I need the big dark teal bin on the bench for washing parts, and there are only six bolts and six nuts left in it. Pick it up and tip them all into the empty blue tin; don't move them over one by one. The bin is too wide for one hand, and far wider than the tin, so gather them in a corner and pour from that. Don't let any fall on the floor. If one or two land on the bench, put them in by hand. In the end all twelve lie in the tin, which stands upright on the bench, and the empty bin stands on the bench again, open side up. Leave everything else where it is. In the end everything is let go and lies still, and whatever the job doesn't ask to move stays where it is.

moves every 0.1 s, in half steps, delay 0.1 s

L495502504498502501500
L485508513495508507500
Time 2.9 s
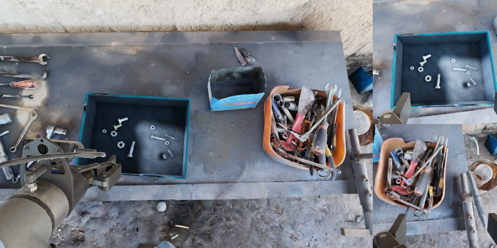C578 R629644250501588547600501496088 L453644262506588547600497491087

L467520526491518514500
L450532543486530523500
L437544558481540527500
L428558573476548534500
L423572585472556535500
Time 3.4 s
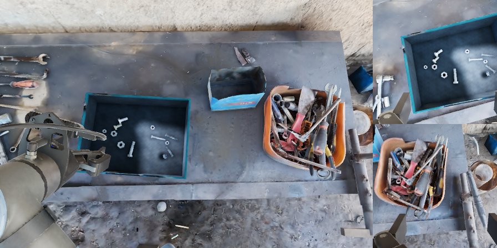C578 R629644250501588547600501496088 L443650271502593537595510471087

L424586598469562538500
L426600610466568537500
L434614616465570539500
L444624618463572537500
L457630615462572536500
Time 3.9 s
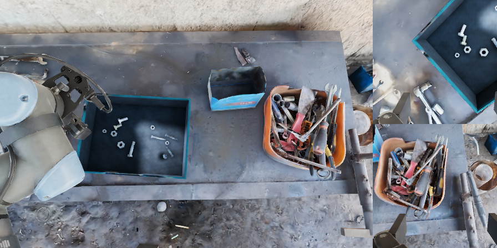C578 R629644250501588547600501496088 L427672294487598516564521426087

L468634610462570533500
L479634601463566530500
L488626590466560527500
L496614578467554523500
L501596562472544519500
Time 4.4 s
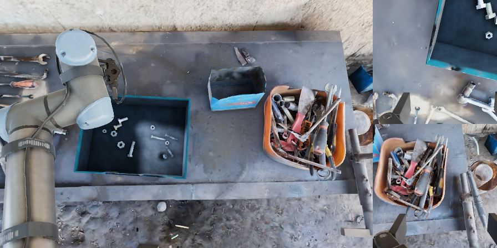C578 R629644250501588547600501496088 L421701316467594500514505401087

L504576544478532514500
L504548526487520509500
L502522511495510504500
L500504506
hold
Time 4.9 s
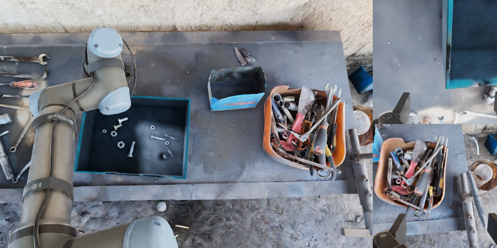C578 R629644250501588547600501496088 L422713324458591496494493400087

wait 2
R498500501
R492502507500502503500
R482506516500506506500
R470510526501508510500
R459512533499510514500
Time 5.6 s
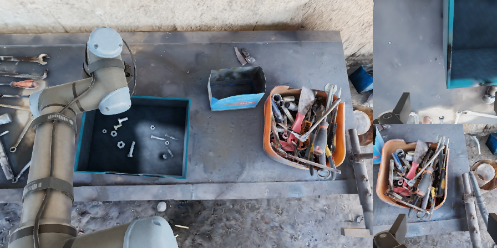C578 R628645251500588547600503494088 L422713324458591496494493400087

R451516538498514515500
R440520544497516518500
R429522549497518521500
R421528553497520524500
R410532552494522527500
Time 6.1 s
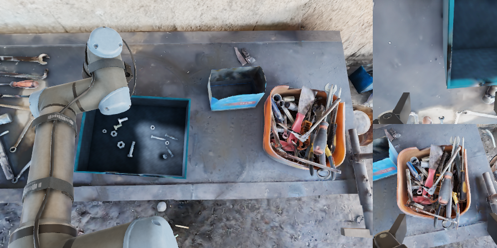C578 R615649261493588547597517483088 L422713324458591496494493400087

R402536551494524527500
R393540551491526529500
R385544547488528529500
R379548544487528530500
R371550538487528530500
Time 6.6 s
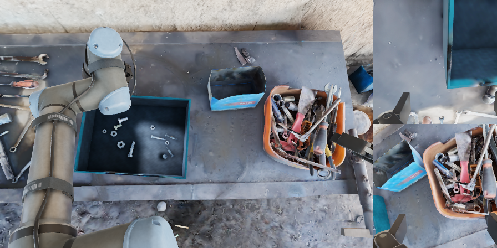C578 R592657272483588543586535462088 L422713324458591496494493400087

R367554533485530532500
R364558526481530530500
R361562517480532528500
R359564509480530528500
R358564502478532530500
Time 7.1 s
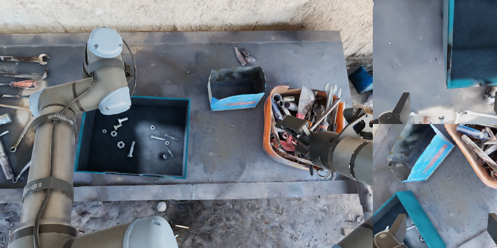C578 R561670278471588537564546439088 L422713324458591496494493400087

R360568495476530527500
R363570486474532525500
R367570478473530524500
R372570471473530524500
R376570465472528519500
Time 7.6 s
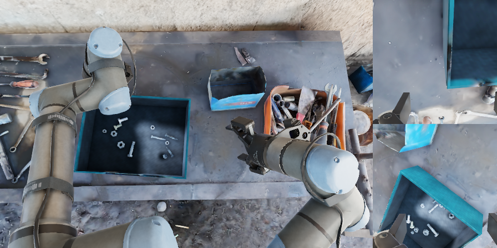C578 R531685276461588529537543418088 L422713324458591496494493400087

R382568459473526518500
R391566457472526517500
R400562455473524515500
R408562453474524512500
R417558450477520510500
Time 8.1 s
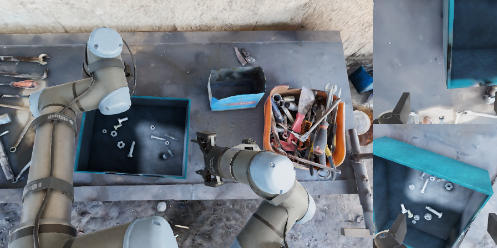C578 R505699267454587519514528405088 L422713324458591496494493400087

R427554452478520508500
R436548457480516507500
R445542461481516506500
R454536466484512506500
R464526471488510505500
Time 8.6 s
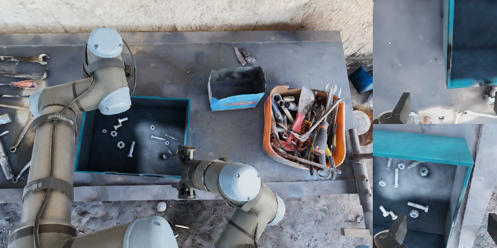C578 R490710257451586511499512401088 L422713324458591496494493400087

R476520479491506502500
R485514486494504500500
R493508495
hold
hold
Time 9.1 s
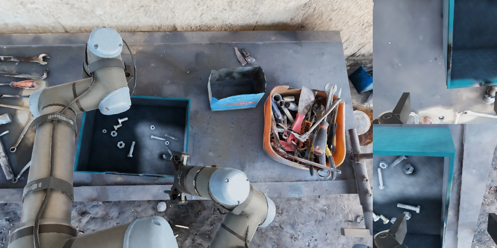C578 R486714254450586509494507400088 L422713324458591496494493400087

hold
hold
R499512498500500500472 L500512500500500500472
R500524497500500500472 L500524500500500500472
R500534497500502500473 L500534500500500500472
R502536499500502500490 L500534500500500500488
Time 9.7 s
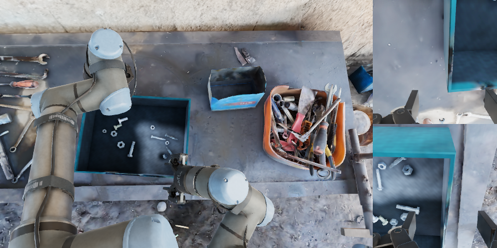C578 R486716253450586509494507400064 L422716324458591496494493400065

R502536499 L500534500
R502524499 L500524500
R502524499500500500477 L499524498500500500477
R502526499500500500477 L499526498500500500477
R502536499500500500478 L499534498500500500477
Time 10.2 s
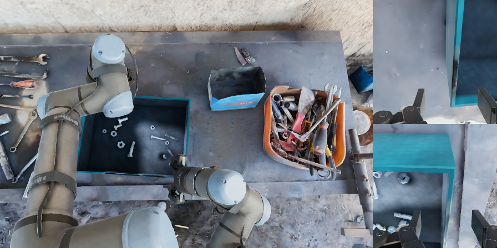C578 R486722253450586509494507400050 L421722324458591496494493400051

R502536499500500500495 L500534500500500500493
R502536499 L500534500
R502524499 L500524500
R502520499499500498490 L499520498500500500490
R502520499499500498490 L499520498500500500490
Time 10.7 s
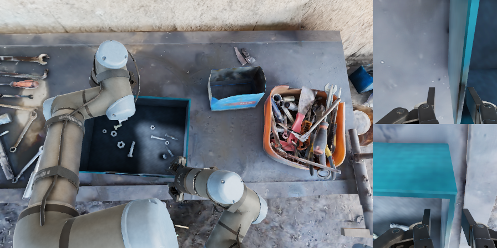C578 R486729253449586510494507400036 L421728325458591496494493400036

R502522499499500498481 L500522497500500500481
R502516499500500500489 L500516500500500500489
R502508499500500500475 L500508500500500500474
R502504499500500500483 L500504500500500500483
R502502499500500500485 L500500500500500500485
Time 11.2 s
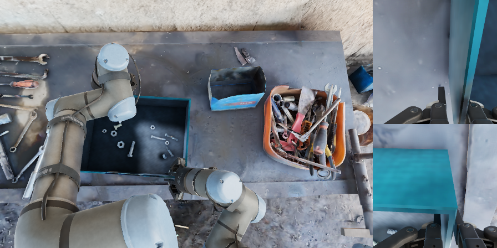C578 R486732253450586509494507400010 L421732324458591496494493400011

R502502499500500500495 L500500500500500500495
R502502499500500500495 L500500500500500500495
R502502499502500499495 L500500500500500500495
hold
hold
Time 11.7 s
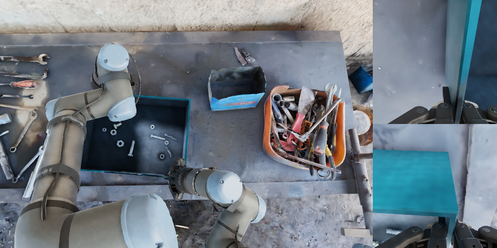C578 R486732253450586510494507400006 L421732324458591496494493400006

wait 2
R502494499 L500492500
R502486499 L500484500
R502464499 L500462500
R498446501 L498442501
R498436501 L497432503
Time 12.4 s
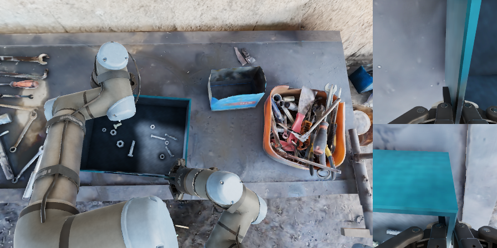C578 R486729253450586510494507400006 L422729324459591496494492401006

R498438501 L497436503
R498458501 L498458501
R498478501 L498478501
R500496500 L498492501
R500496500 L498494501
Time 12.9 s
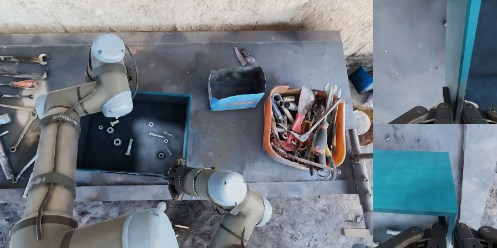C578 R486720253450586510494508400006 L422720324459591496493493400006

L498494501
L498496501
L498496501
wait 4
R511492506500498497495 L507490505503498497495
R523482514503496495495 L512480508506496495495
R550460533511492488495 L531456518512492487495
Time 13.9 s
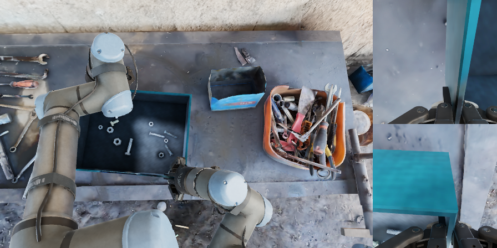C578 R487719254451586510494508401006 L422719324459591497494494400006

R571444545517490483495 L545438524517490483495
R588428556520490480495 L560422532521488482495
R592426557520490483495 L564420531520490483495
R594426559518490484495 L569418533519490486495
R594426559518490484495 L569418533518490484495
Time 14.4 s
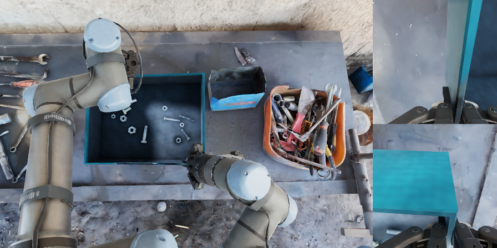C578 R503705264460590518503521402006 L433704330471595506502507400006

R591426556517492486495 L571422533519490486495
R590426554517492486495 L571424533517492486495
R590426552515494487495 L574424533516494488495
R590424552515494487495 L576422535514494488495
R593424552516494488495 L578422535516494488495
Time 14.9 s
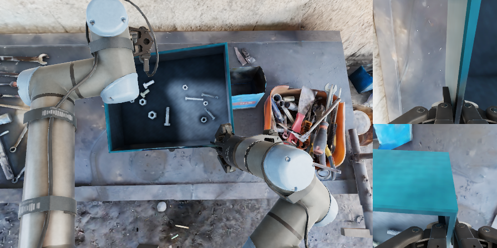C578 R523688277469591528513533406006 L449687338480596518510520402006

R593424552516494488495 L580420537516496488495
R592424550516496488495 L581422535516496488495
R590424549515498490495 L583422537515496490495
R589430547515498490495 L581430535514496488495
R588434546515498490495 L581436535514498488495
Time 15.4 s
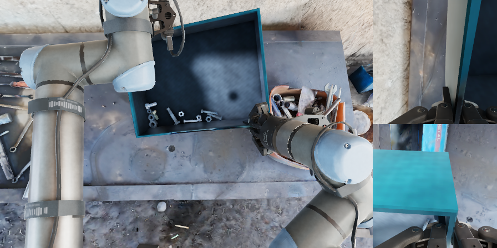C578 R544671288475589538519543412006 L467668346487595529516531406006

R581440541516498488495 L577446534515500487495
R577444539516500488495 L574448533516500488495
R558460529512500489495 L556466525512500492495
R540472521509500492495 L540478518508500493495
R527484513506500495495 L527490513506500495495
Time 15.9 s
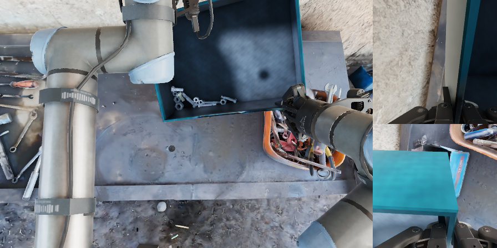C578 R560659296482586548524551417006 L482656353495592540519540410006

R527484513507500496495 L529488515506500495495
R529484515507500496495 L530486513506500495495
R519488510 L519494510
R519492510505500496495 L521496508505500496495
R523492512505500496495 L523496512505500496495
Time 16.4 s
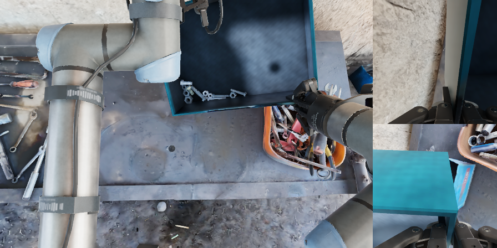C578 R565656299485584552526554420006 L487653355498590544521543412006

R530488516508500493495 L532492515508500493495
R530488516509500495495 L532492515508502493495
R529488515509502495495 L530490513509500495495
R530488513509502495495 L532492512508500493495
R526490512506502495495 L526496512506500495495
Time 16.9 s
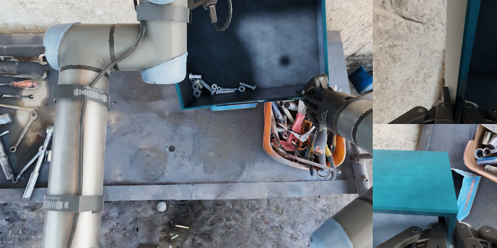C578 R571654302488582557528558423006 L493650358501587550523548415006

R527494513508500493495 L527500513506502495495
R529498515509500492495 L529502512508502493495
R531496518512500492495 L532502515509500492495
R532496515512500492495 L533502514509500492495
R532496515510500494495 L534498515510500494495
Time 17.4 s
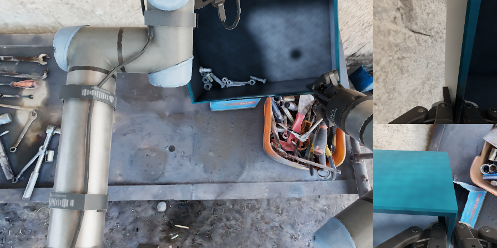C578 R577652305492578562531561427006 L499648361505583555525553419006

R532498515509500492495 L534502515509502492495
R531496518509502492495 L533502516509502492495
R531500518512502492495 L532506515509502492495
R533506516512502492495 L533510514512500492495
R532510515512500492495 L533514514511500491495
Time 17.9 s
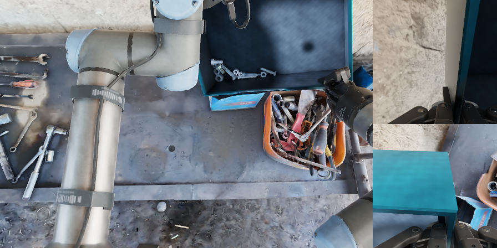C578 R584651308496572569534566433006 L506647364510578562528558423006

R532508515511500491495 L533512514511500491495
R530508516511500491495 L532512515511502491495
R531508518511502491495 L532512515512502492495
R523508514508502493495 L526512512508502493495
R523510512509502492495 L525514510506500495495
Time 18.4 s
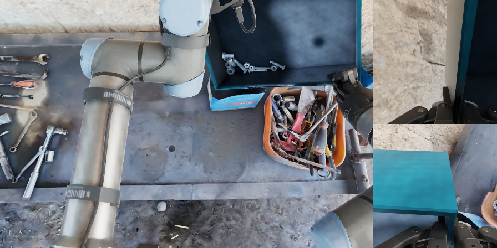C578 R590652311501566575538569439006 L512648368515570569531563429006

R525512513510500494495 L526516512508500493495
R529516515512500492495 L530520513511500491495
R530516516512500492495 L530520513511502491495
R529516515511500491495 L530520513511502491495
R530516516511500491495 L530520513510502494495
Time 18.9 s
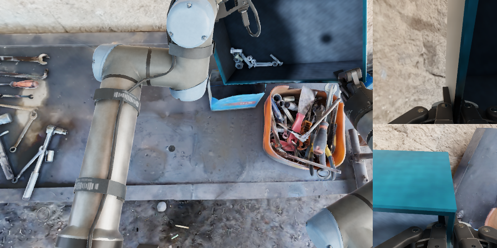C578 R596654314504559580542572445006 L518650370519564575535567434006

R522514513508502493495 L524518509508500493495
R522516510511502491495 L522520507509500492495
R524518509513502491495 L525520507512500489495
R528522510518500487495 L529524509516502488495
R526522512516500488495 L529524509516502488495
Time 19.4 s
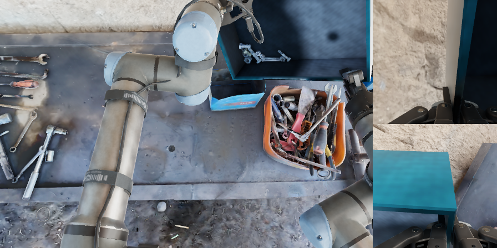C578 R601657317508551586547574451006 L523652373523555580539570441006

R518516508511500491495 L520522504509502492495
R506512495514502488495 L506516492514500488495
R496508483521502484495 L496512480519500486495
R490510479522500483495 L492512475522500483495
R489504481519500486495 L489504475518502487495
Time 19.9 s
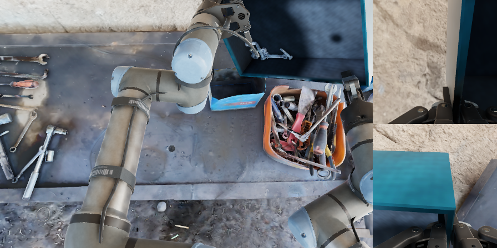C578 R603660316513537592554575462006 L525656371528541587546573450006

R486502481516500488495 L486502475516502488495
R482502476518500487495 L483498472518502487495
R482502476518500487495 L483498472519500486495
R482502476515500487495 L483500472518500487495
R482502476515500487495 L483502472516500488495
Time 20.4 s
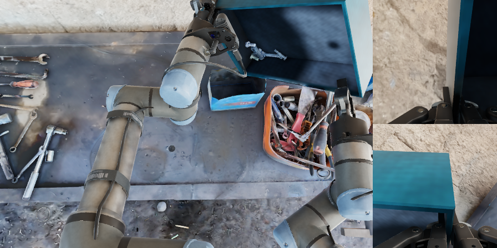C578 R600659311516522596561574473006 L521655366531525592554575461006

R482504476515500487495 L485508473515502490495
R484504482513500491495 L489508481511502491495
R486506483512500492495 L489510481509502492495
R486504481512500492495 L487508479509500492495
R483506478511500491494 L485512473511500491495
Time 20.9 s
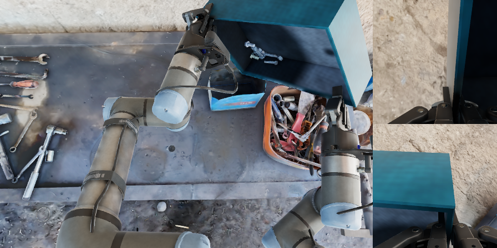C578 R597659306518510598567572481006 L517654361533512594559575469006

R484506479511500491494 L485510476511500491495
R484508482509500492494 L486512478511502491495
R484508482511500491494 L487510479510502494495
R486508481509500492495 L489512481510500494495
R486508481509500492494 L489512481508500493495
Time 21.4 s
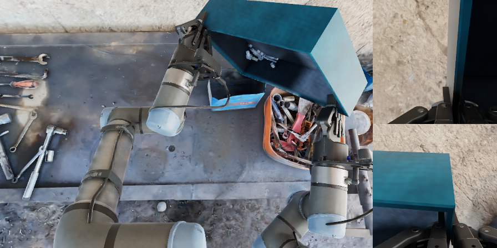C578 R594660301518500598571569487006 L514655355534501594564573476006

R484510482509500492494 L489514481509500492495
R484510482509500492494 L486514481509500492495
R486508483509500492494 L487514479509500492495
R486506483509500492494 L487512479508502493495
R486506483511500491494 L489512481508502493495
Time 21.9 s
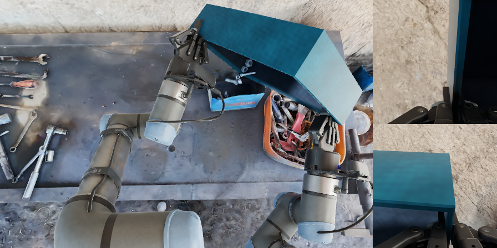C578 R591661297518492598575566492006 L511656351533492594568571482006

R484508482511500491495 L489512481510502494495
R484506482509500492494 L487512482509500492495
R484506482509500492495 L486512481509500492495
R484504482509500492494 L486510481508500493495
R484506482511500491494 L486510481509500492495
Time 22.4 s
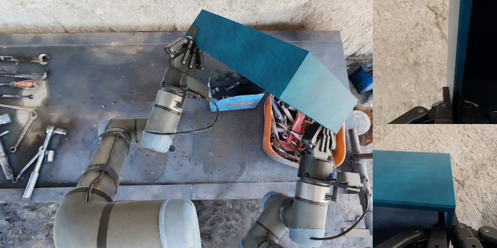C578 R588662293517483597579562497006 L508657346533482593572568488006

R483504480511500491494 L486510478509500492495
R483504480512500492494 L486512478511500491495
R480504477513500491495 L482512476512500492495
R480506477513500491494 L482512476513502491495
R484504485509500492495 L487510482508502493495
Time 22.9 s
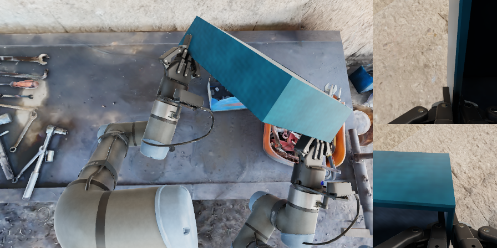C578 R585662288516472595582557503006 L504658341531471591576565494006

R487504485509500492495 L488512484508500493495
R487506485509500492495 L488512484508500493495
R482498495499500498495 L485502495497500500495
R482486510485500508495 L486490512484500509495
R483474523473500518494 L487474525473500518495
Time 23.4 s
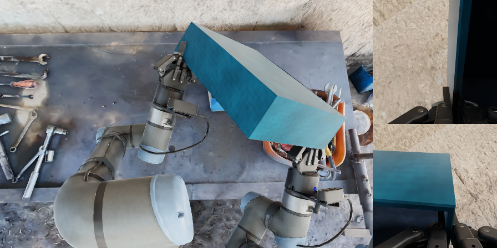C578 R581662285515468593584554505006 L501658338530467589578562496006

R481470524470500521494 L487468527470500521495
R478468527469498522494 L485466529469500522495
R480466526469498522494 L485466529469500522495
R480468526469498522494 L484468527469502522495
R480468526469500522494 L485466529469502522495
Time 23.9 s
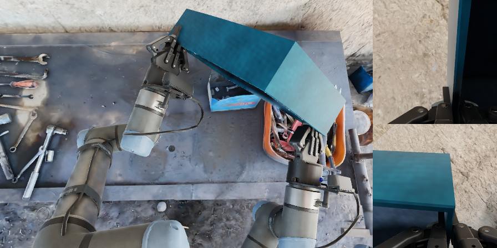C578 R577655291518493598575566491006 L497651345533494594567571481006

R480472523472500519494 L487470525472500519495
R483474520476500518494 L488472523473500518495
R489484512485500510494 L492484512485500510495
R495492507494500505495 L497492505494502505495
L500504500
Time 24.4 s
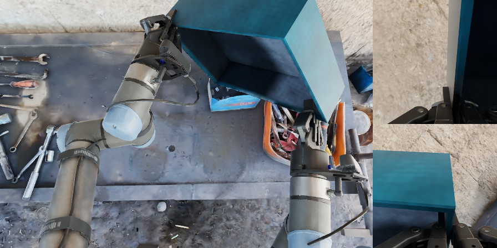C578 R574650295517513598566572478006 L494645349533515593558575467006

L503508500
L501508502
L501508502
L501506502
L502504499
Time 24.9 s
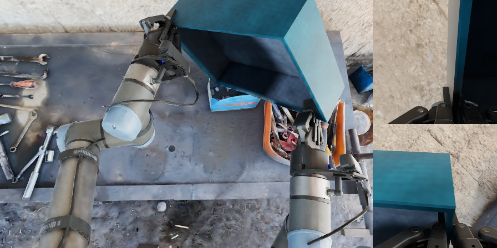C578 R574650295517513598566572478006 L494645350533515593558575467006

hold
hold
hold
hold
R490508495490500506495 L492506497490500506495
R479514492482500513495 L483512493482500513495
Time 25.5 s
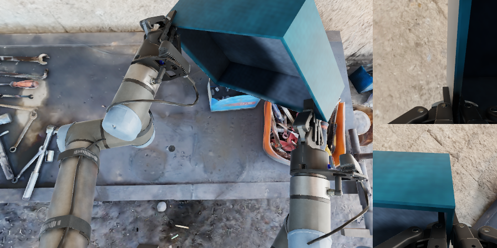C578 R574650295518514597566572478006 L494646349533516593557575467006

R475516487479500516495 L479510492479500516495
R474516488479498516495 L479510492481500514495
R474514488479498516495 L478512490479500516495
R471516488478498517494 L475512490479498516495
R482510492485500510494 L485506492486500512495
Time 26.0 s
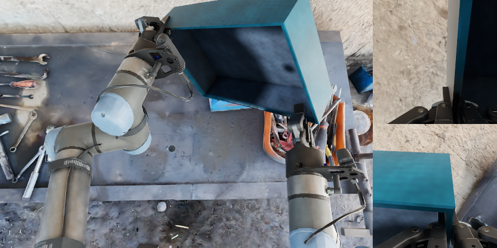C578 R569654293515532594557574466006 L490650348530535589549574454006

R482512492485500510494 L486506493487500509495
R478512490484500512495 L482508492485500510495
R473518487479500516495 L475512490481500514495
R478512490484500512495 L482508492486500512495
R478512490486500512495 L482508492485500510495
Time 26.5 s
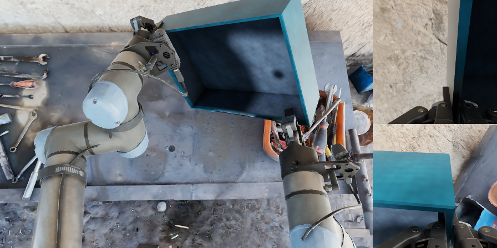C578 R564657291511545588550574456006 L485654346526549583542571444006

R478514490485500510495 L479508492485500510495
R473516487481498514495 L475512490482500513495
R475514490482498513495 L479512492485500513495
R475514490485500513494 L479512492484500512495
R475516490486500512494 L478512490484500512495
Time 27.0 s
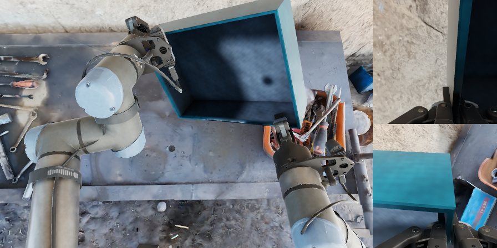C578 R559661288506557582544572446006 L480657344520562576536567436006

R473518487484500512494 L477514488484500512495
R473518487482498513494 L475514490485500513495
R481512490488500508494 L485506495491500508495
R482512492488500508494 L483506493491500508495
R479514492488500508494 L482510492488500508495
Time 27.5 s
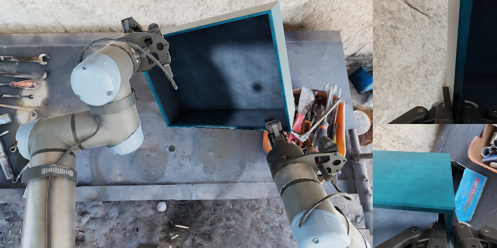C578 R554664286501566575538569438006 L476661342515572568531562428006

R472518490484500512494 L475516490484500512495
R471518488485500510495 L476516491485500510495
R478514490487500509495 L481514493488500508495
R478514490488500508495 L481514493488500508495
R478516490488500511495 L479516492487500509495
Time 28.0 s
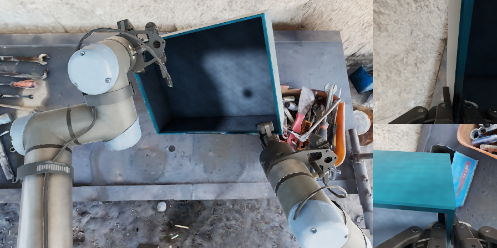C578 R548668284496574567533564431006 L471664340509579560527556422006

R474518488487500509495 L475520490485500510495
R474518488485500510495 L476520491487500509495
R474516488487500509494 L476518491487500509495
R474518488488500511494 L476518491487500509495
R474518488488500511494 L476518491487500509495
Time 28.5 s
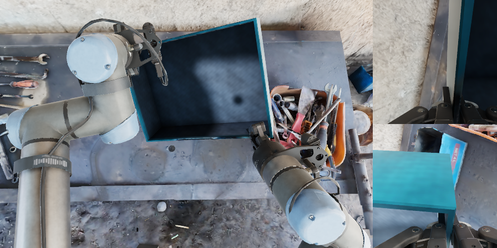C578 R543672281490580559529559424006 L466669338504586551523549416006

R472518490487500509494 L475520493488500511495
R472518490487500509494 L475520493488500511495
R472518490487500509494 L474520491488500511495
R479516492491500508495 L482514492490500506495
R479516492491500508494 L482514495491502505495
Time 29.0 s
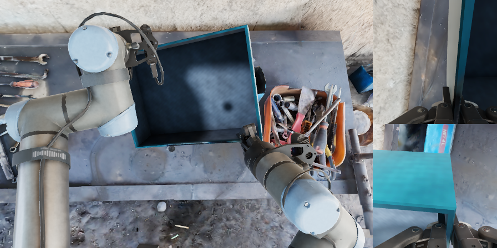C578 R537676279485585550525553419006 L460674336497590542519542411006

R478516490491500508495 L481516493490502506495
R474520488488502508495 L476520491488502508495
R474518488488502508494 L476520491489500509495
R474518488488502508494 L476520491488500508495
R474520488489500509494 L476520491488500508495
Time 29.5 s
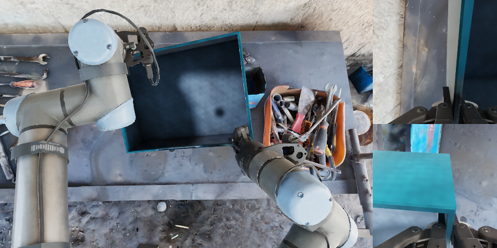C578 R532680276480588543521547414006 L455678334492593535516536408006

R481512493492500507495 L483512496491500505495
R482514495494500505495 L483514496494500505495
R479514492491500505495 L482516495492500507495
R474520488491500508495 L478520493491500508495
R474520488491500508495 L476522491490502506495
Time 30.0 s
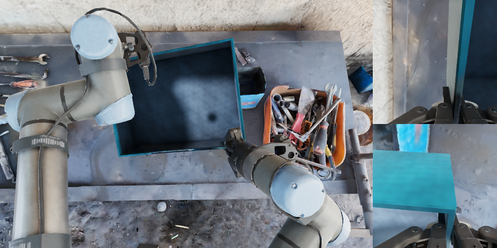C578 R527684274476590537519542411006 L451682332488595528515530406006

R475520490491502508495 L478520493490502506495
R474520488490502506494 L476522491490502506495
R474520488490502506494 L478520493491500508495
R475520490491500508494 L478522493491500508495
R474520488491500508494 L478524493491500508495
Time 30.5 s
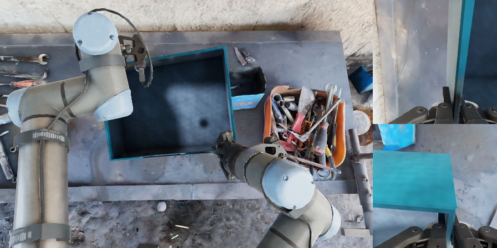C578 R522689271471591531516536408006 L446686331483596521512523404006

R475520490492502507495 L479522494492502507495
R477522488492502507494 L481522493492502507495
R477522488492502507494 L479522492491502505495
R475522487492500507494 L479524492490500506495
R474522488492502507495 L479522494491502505495
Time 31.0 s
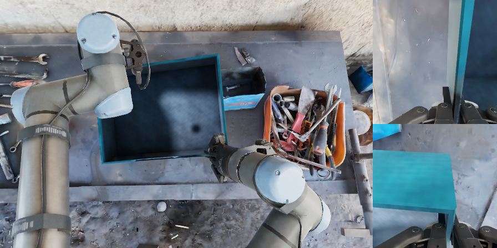C578 R517693269467591525513531406006 L442692329478596515510518402006

R478518490494500505494 L483518496494502505495
R480520489494502505494 L483518496494502505495
R480520489493502504495 L483522493494500505495
R477524488492502507494 L481526493492502507495
R477524488492502507494 L482524495494502505495
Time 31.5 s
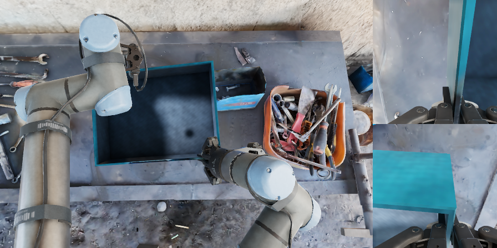C578 R512698267463591521510526404006 L438696328474596510508513401006

R477522488494502505495 L482524495494502505495
R477522488493502504494 L482524495493502504495
R477522488494502505494 L482524495491502505495
R479518492494502505495 L483520496493502504495
R481518490495502504495 L486518496495502504495
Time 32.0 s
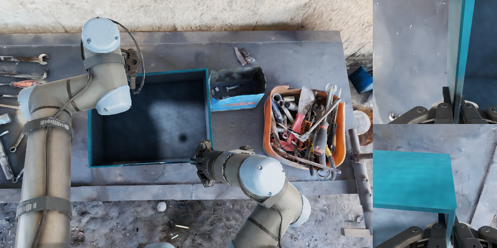C578 R507703264460590516508521403006 L434702327471595505506507400006

R480522489495502504494 L486520496495502504495
R477524488495502504495 L483524496494502505495
R478524487494502505495 L483526496494502505495
R478524487495502504495 L483526496495504504495
R478524487494502505495 L483526496495502504495
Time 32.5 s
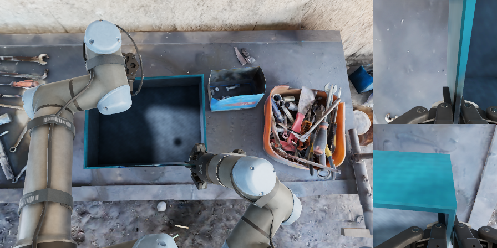C578 R502707262457589513505517402006 L431706326468595502504504400006

R477526488495502504495 L483526496495502504495
R482520492495502504495 L486520496495502504495
R482520489497504503495 L487520498495504504495
R482522489497504503495 L489522496495504504495
R481526487495504504495 L487528498495502504495
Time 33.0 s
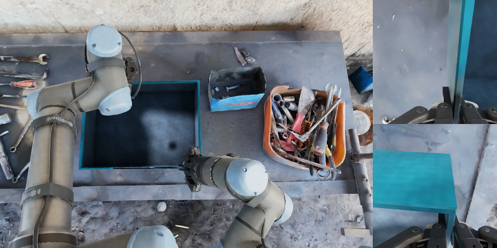C578 R498712260455589511503514401006 L428711325465594500502500400006

R481528490 L487526498495502504495
R480526489495502504495 L487526498495502504495
R478526487497502503495 L486524496495504504495
R481526487495504504495 L486526496497504503495
R484522490 L489522496
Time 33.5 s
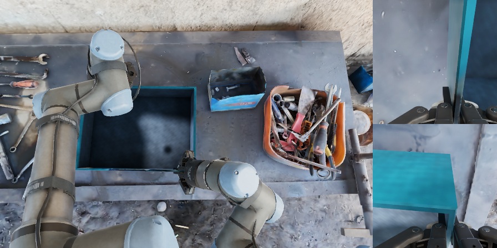C578 R493718257453588510500511401006 L425717325462593498499497400006

R484522490497504503495 L490524498497502503495
R482522489497504503495 L492524499497504503495
R481526487497504503495 L492528499495504504495
R484526490497504503495 L492524499497504503495
R485524489 L492524499497504503495
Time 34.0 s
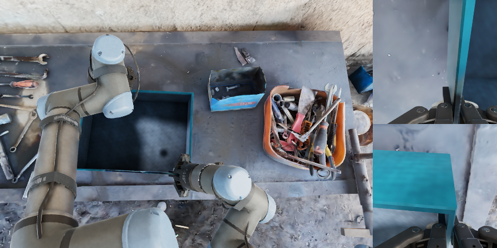C578 R489723255451587509497509400006 L423722324460592497497495400006

R486522491498504501495 L494520500
R486520491 L494520500498504501495
R489518494498504501495 L493516498
R489516494 L493516498497502503495
R495512497 L496510498
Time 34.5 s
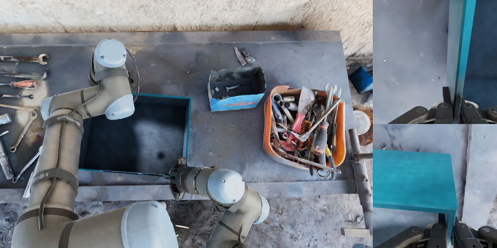C578 R486727254450586509494507400006 L422727324459591497494494400006

R497510497 L497510500
R500510500 L500508500
R500512500 L500512500
R502514499 L500512500
R502512499 L500512500
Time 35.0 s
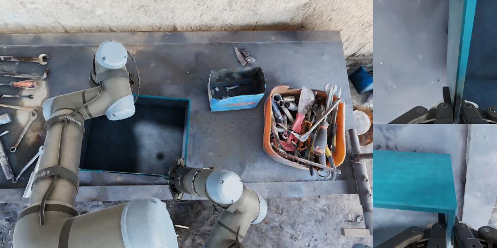C578 R486729253450586509494507400006 L421729324459591496494493400006

R502512499 L500512500
R502510499 L500508500
R502508499500500500520 L500504500500500500520
R502504499500500500519 L500502500500500500520
R502502499500500500520 L500500500500500500520
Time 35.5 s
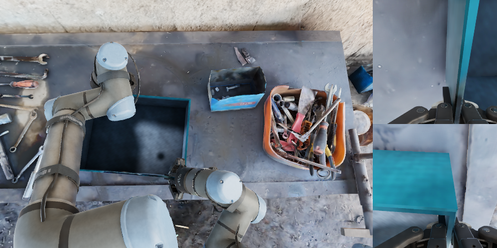C578 R486731253450586509494507400012 L421731324459591496494493400011

R502502499500500500507 L500500500500500500508
hold
hold
hold
hold
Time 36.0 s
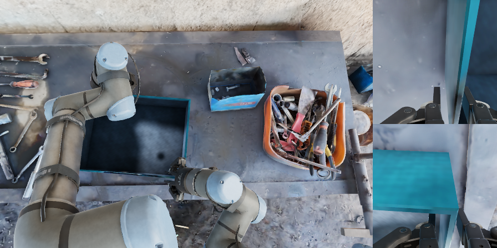C578 R486731253450586510494507400025 L421731324459591496494493400025

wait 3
R500486500500500500510 L500486500500500500510
R500470500500500500510 L500470500500500500510
R500472500500500500509 L500470503501500502510
R498482501 L500482503
R498496501 L500496503
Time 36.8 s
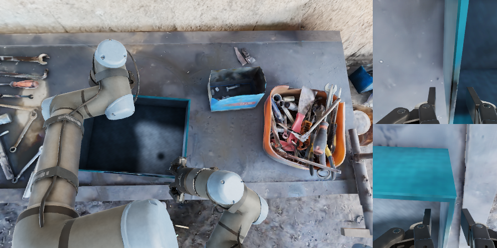C578 R486728253450586509494507400035 L421727324459591496494493400035

R498496501
R498496501
R498496501
R498496501
hold
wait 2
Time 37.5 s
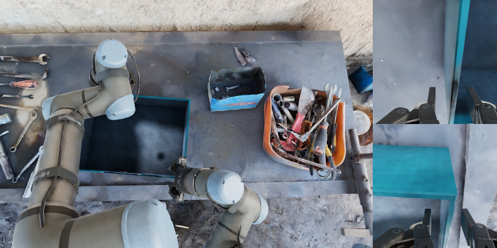C578 R486728253450586509494507400035 L421727324458591496494493400035

hold
R500480500500500500507 L500480500500500500507
R500460500500500500507 L500460500500500500507
R500424500500500500534 L499424498500500500535
R500404500500500500528 L499404498500500500529
R500390500500500500540 L500392500500500500540
R500396500500500500530 L500396500500500500533
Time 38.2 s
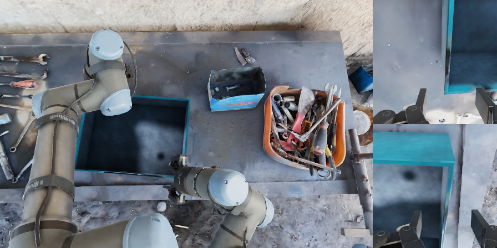C578 R486714253450586509494507400064 L421713324458591496494493400061

R500422500500500500518 L500424500499500498521
R500446500500500500505 L499446498500500500509
R500476500 L499478498
R500490500 L499490498
hold
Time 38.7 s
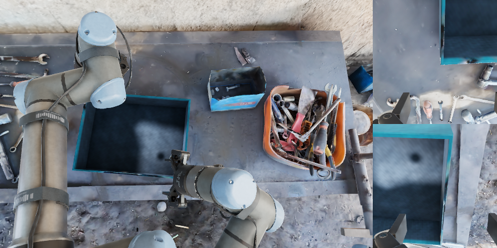C578 R486700253450586509494507400087 L421699324458591497494493400088

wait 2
R498500504
R495496518500502497500
R490490540502502493500
R487486564502502487500
R487482586502502485500
R490476601503504482500
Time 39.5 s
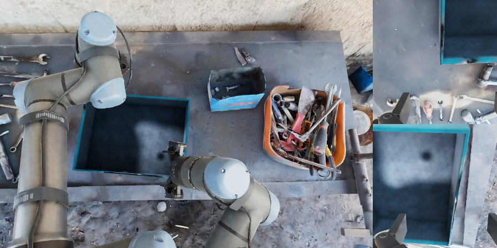C578 R484698261454588511493509401087 L421699324458591497494493400088

R495472613503504479500
R503466622503504476500
R514464629503502473500
R527460631503502473500
R539460630502502472500
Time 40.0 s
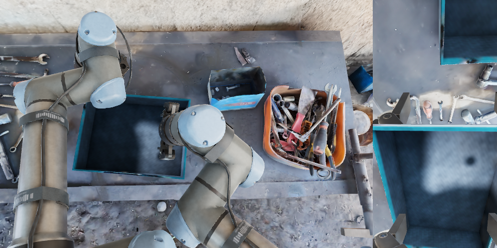C578 R484690287471595514493512401087 L421699324458591496494493400088

R551458625499502472500
R563458618496500471500
R572460607496500471500
R578462596495500473500
R584466584496500474500
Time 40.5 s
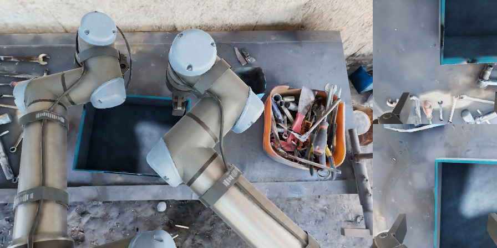C578 R497679314492599513495513401087 L421699324458591496494493400088

R585468570494498478500
R581474557494498481500
R573476545493498482500
R563482535494500484500
R548488525495500488500
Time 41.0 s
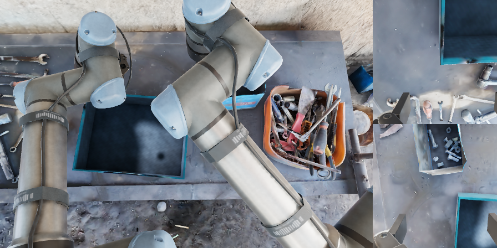C578 R515672327507599509498509400087 L421699324458591496494493400088

R530496513498500494500
R514502507
R504504502
hold
hold
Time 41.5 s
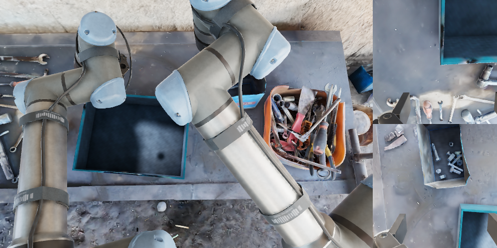C578 R520670330511599507498508400087 L421699324458591496494493400088

hold
hold
hold
hold
hold
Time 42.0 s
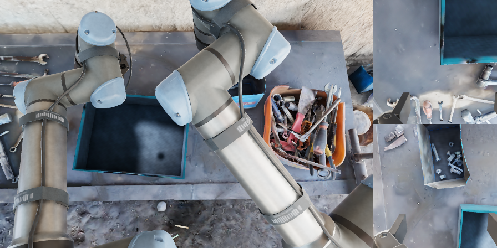C578 R520670330511599507498508400087 L421700324458591496494493400088

hold
hold
hold
hold
hold
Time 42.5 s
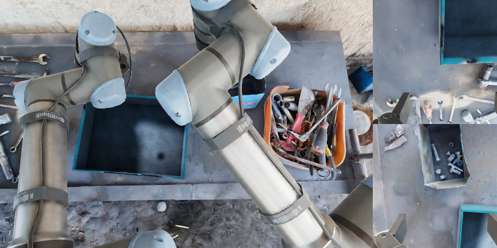C578 R520670330511599507498508400087 L421700324458591496494493400088

done
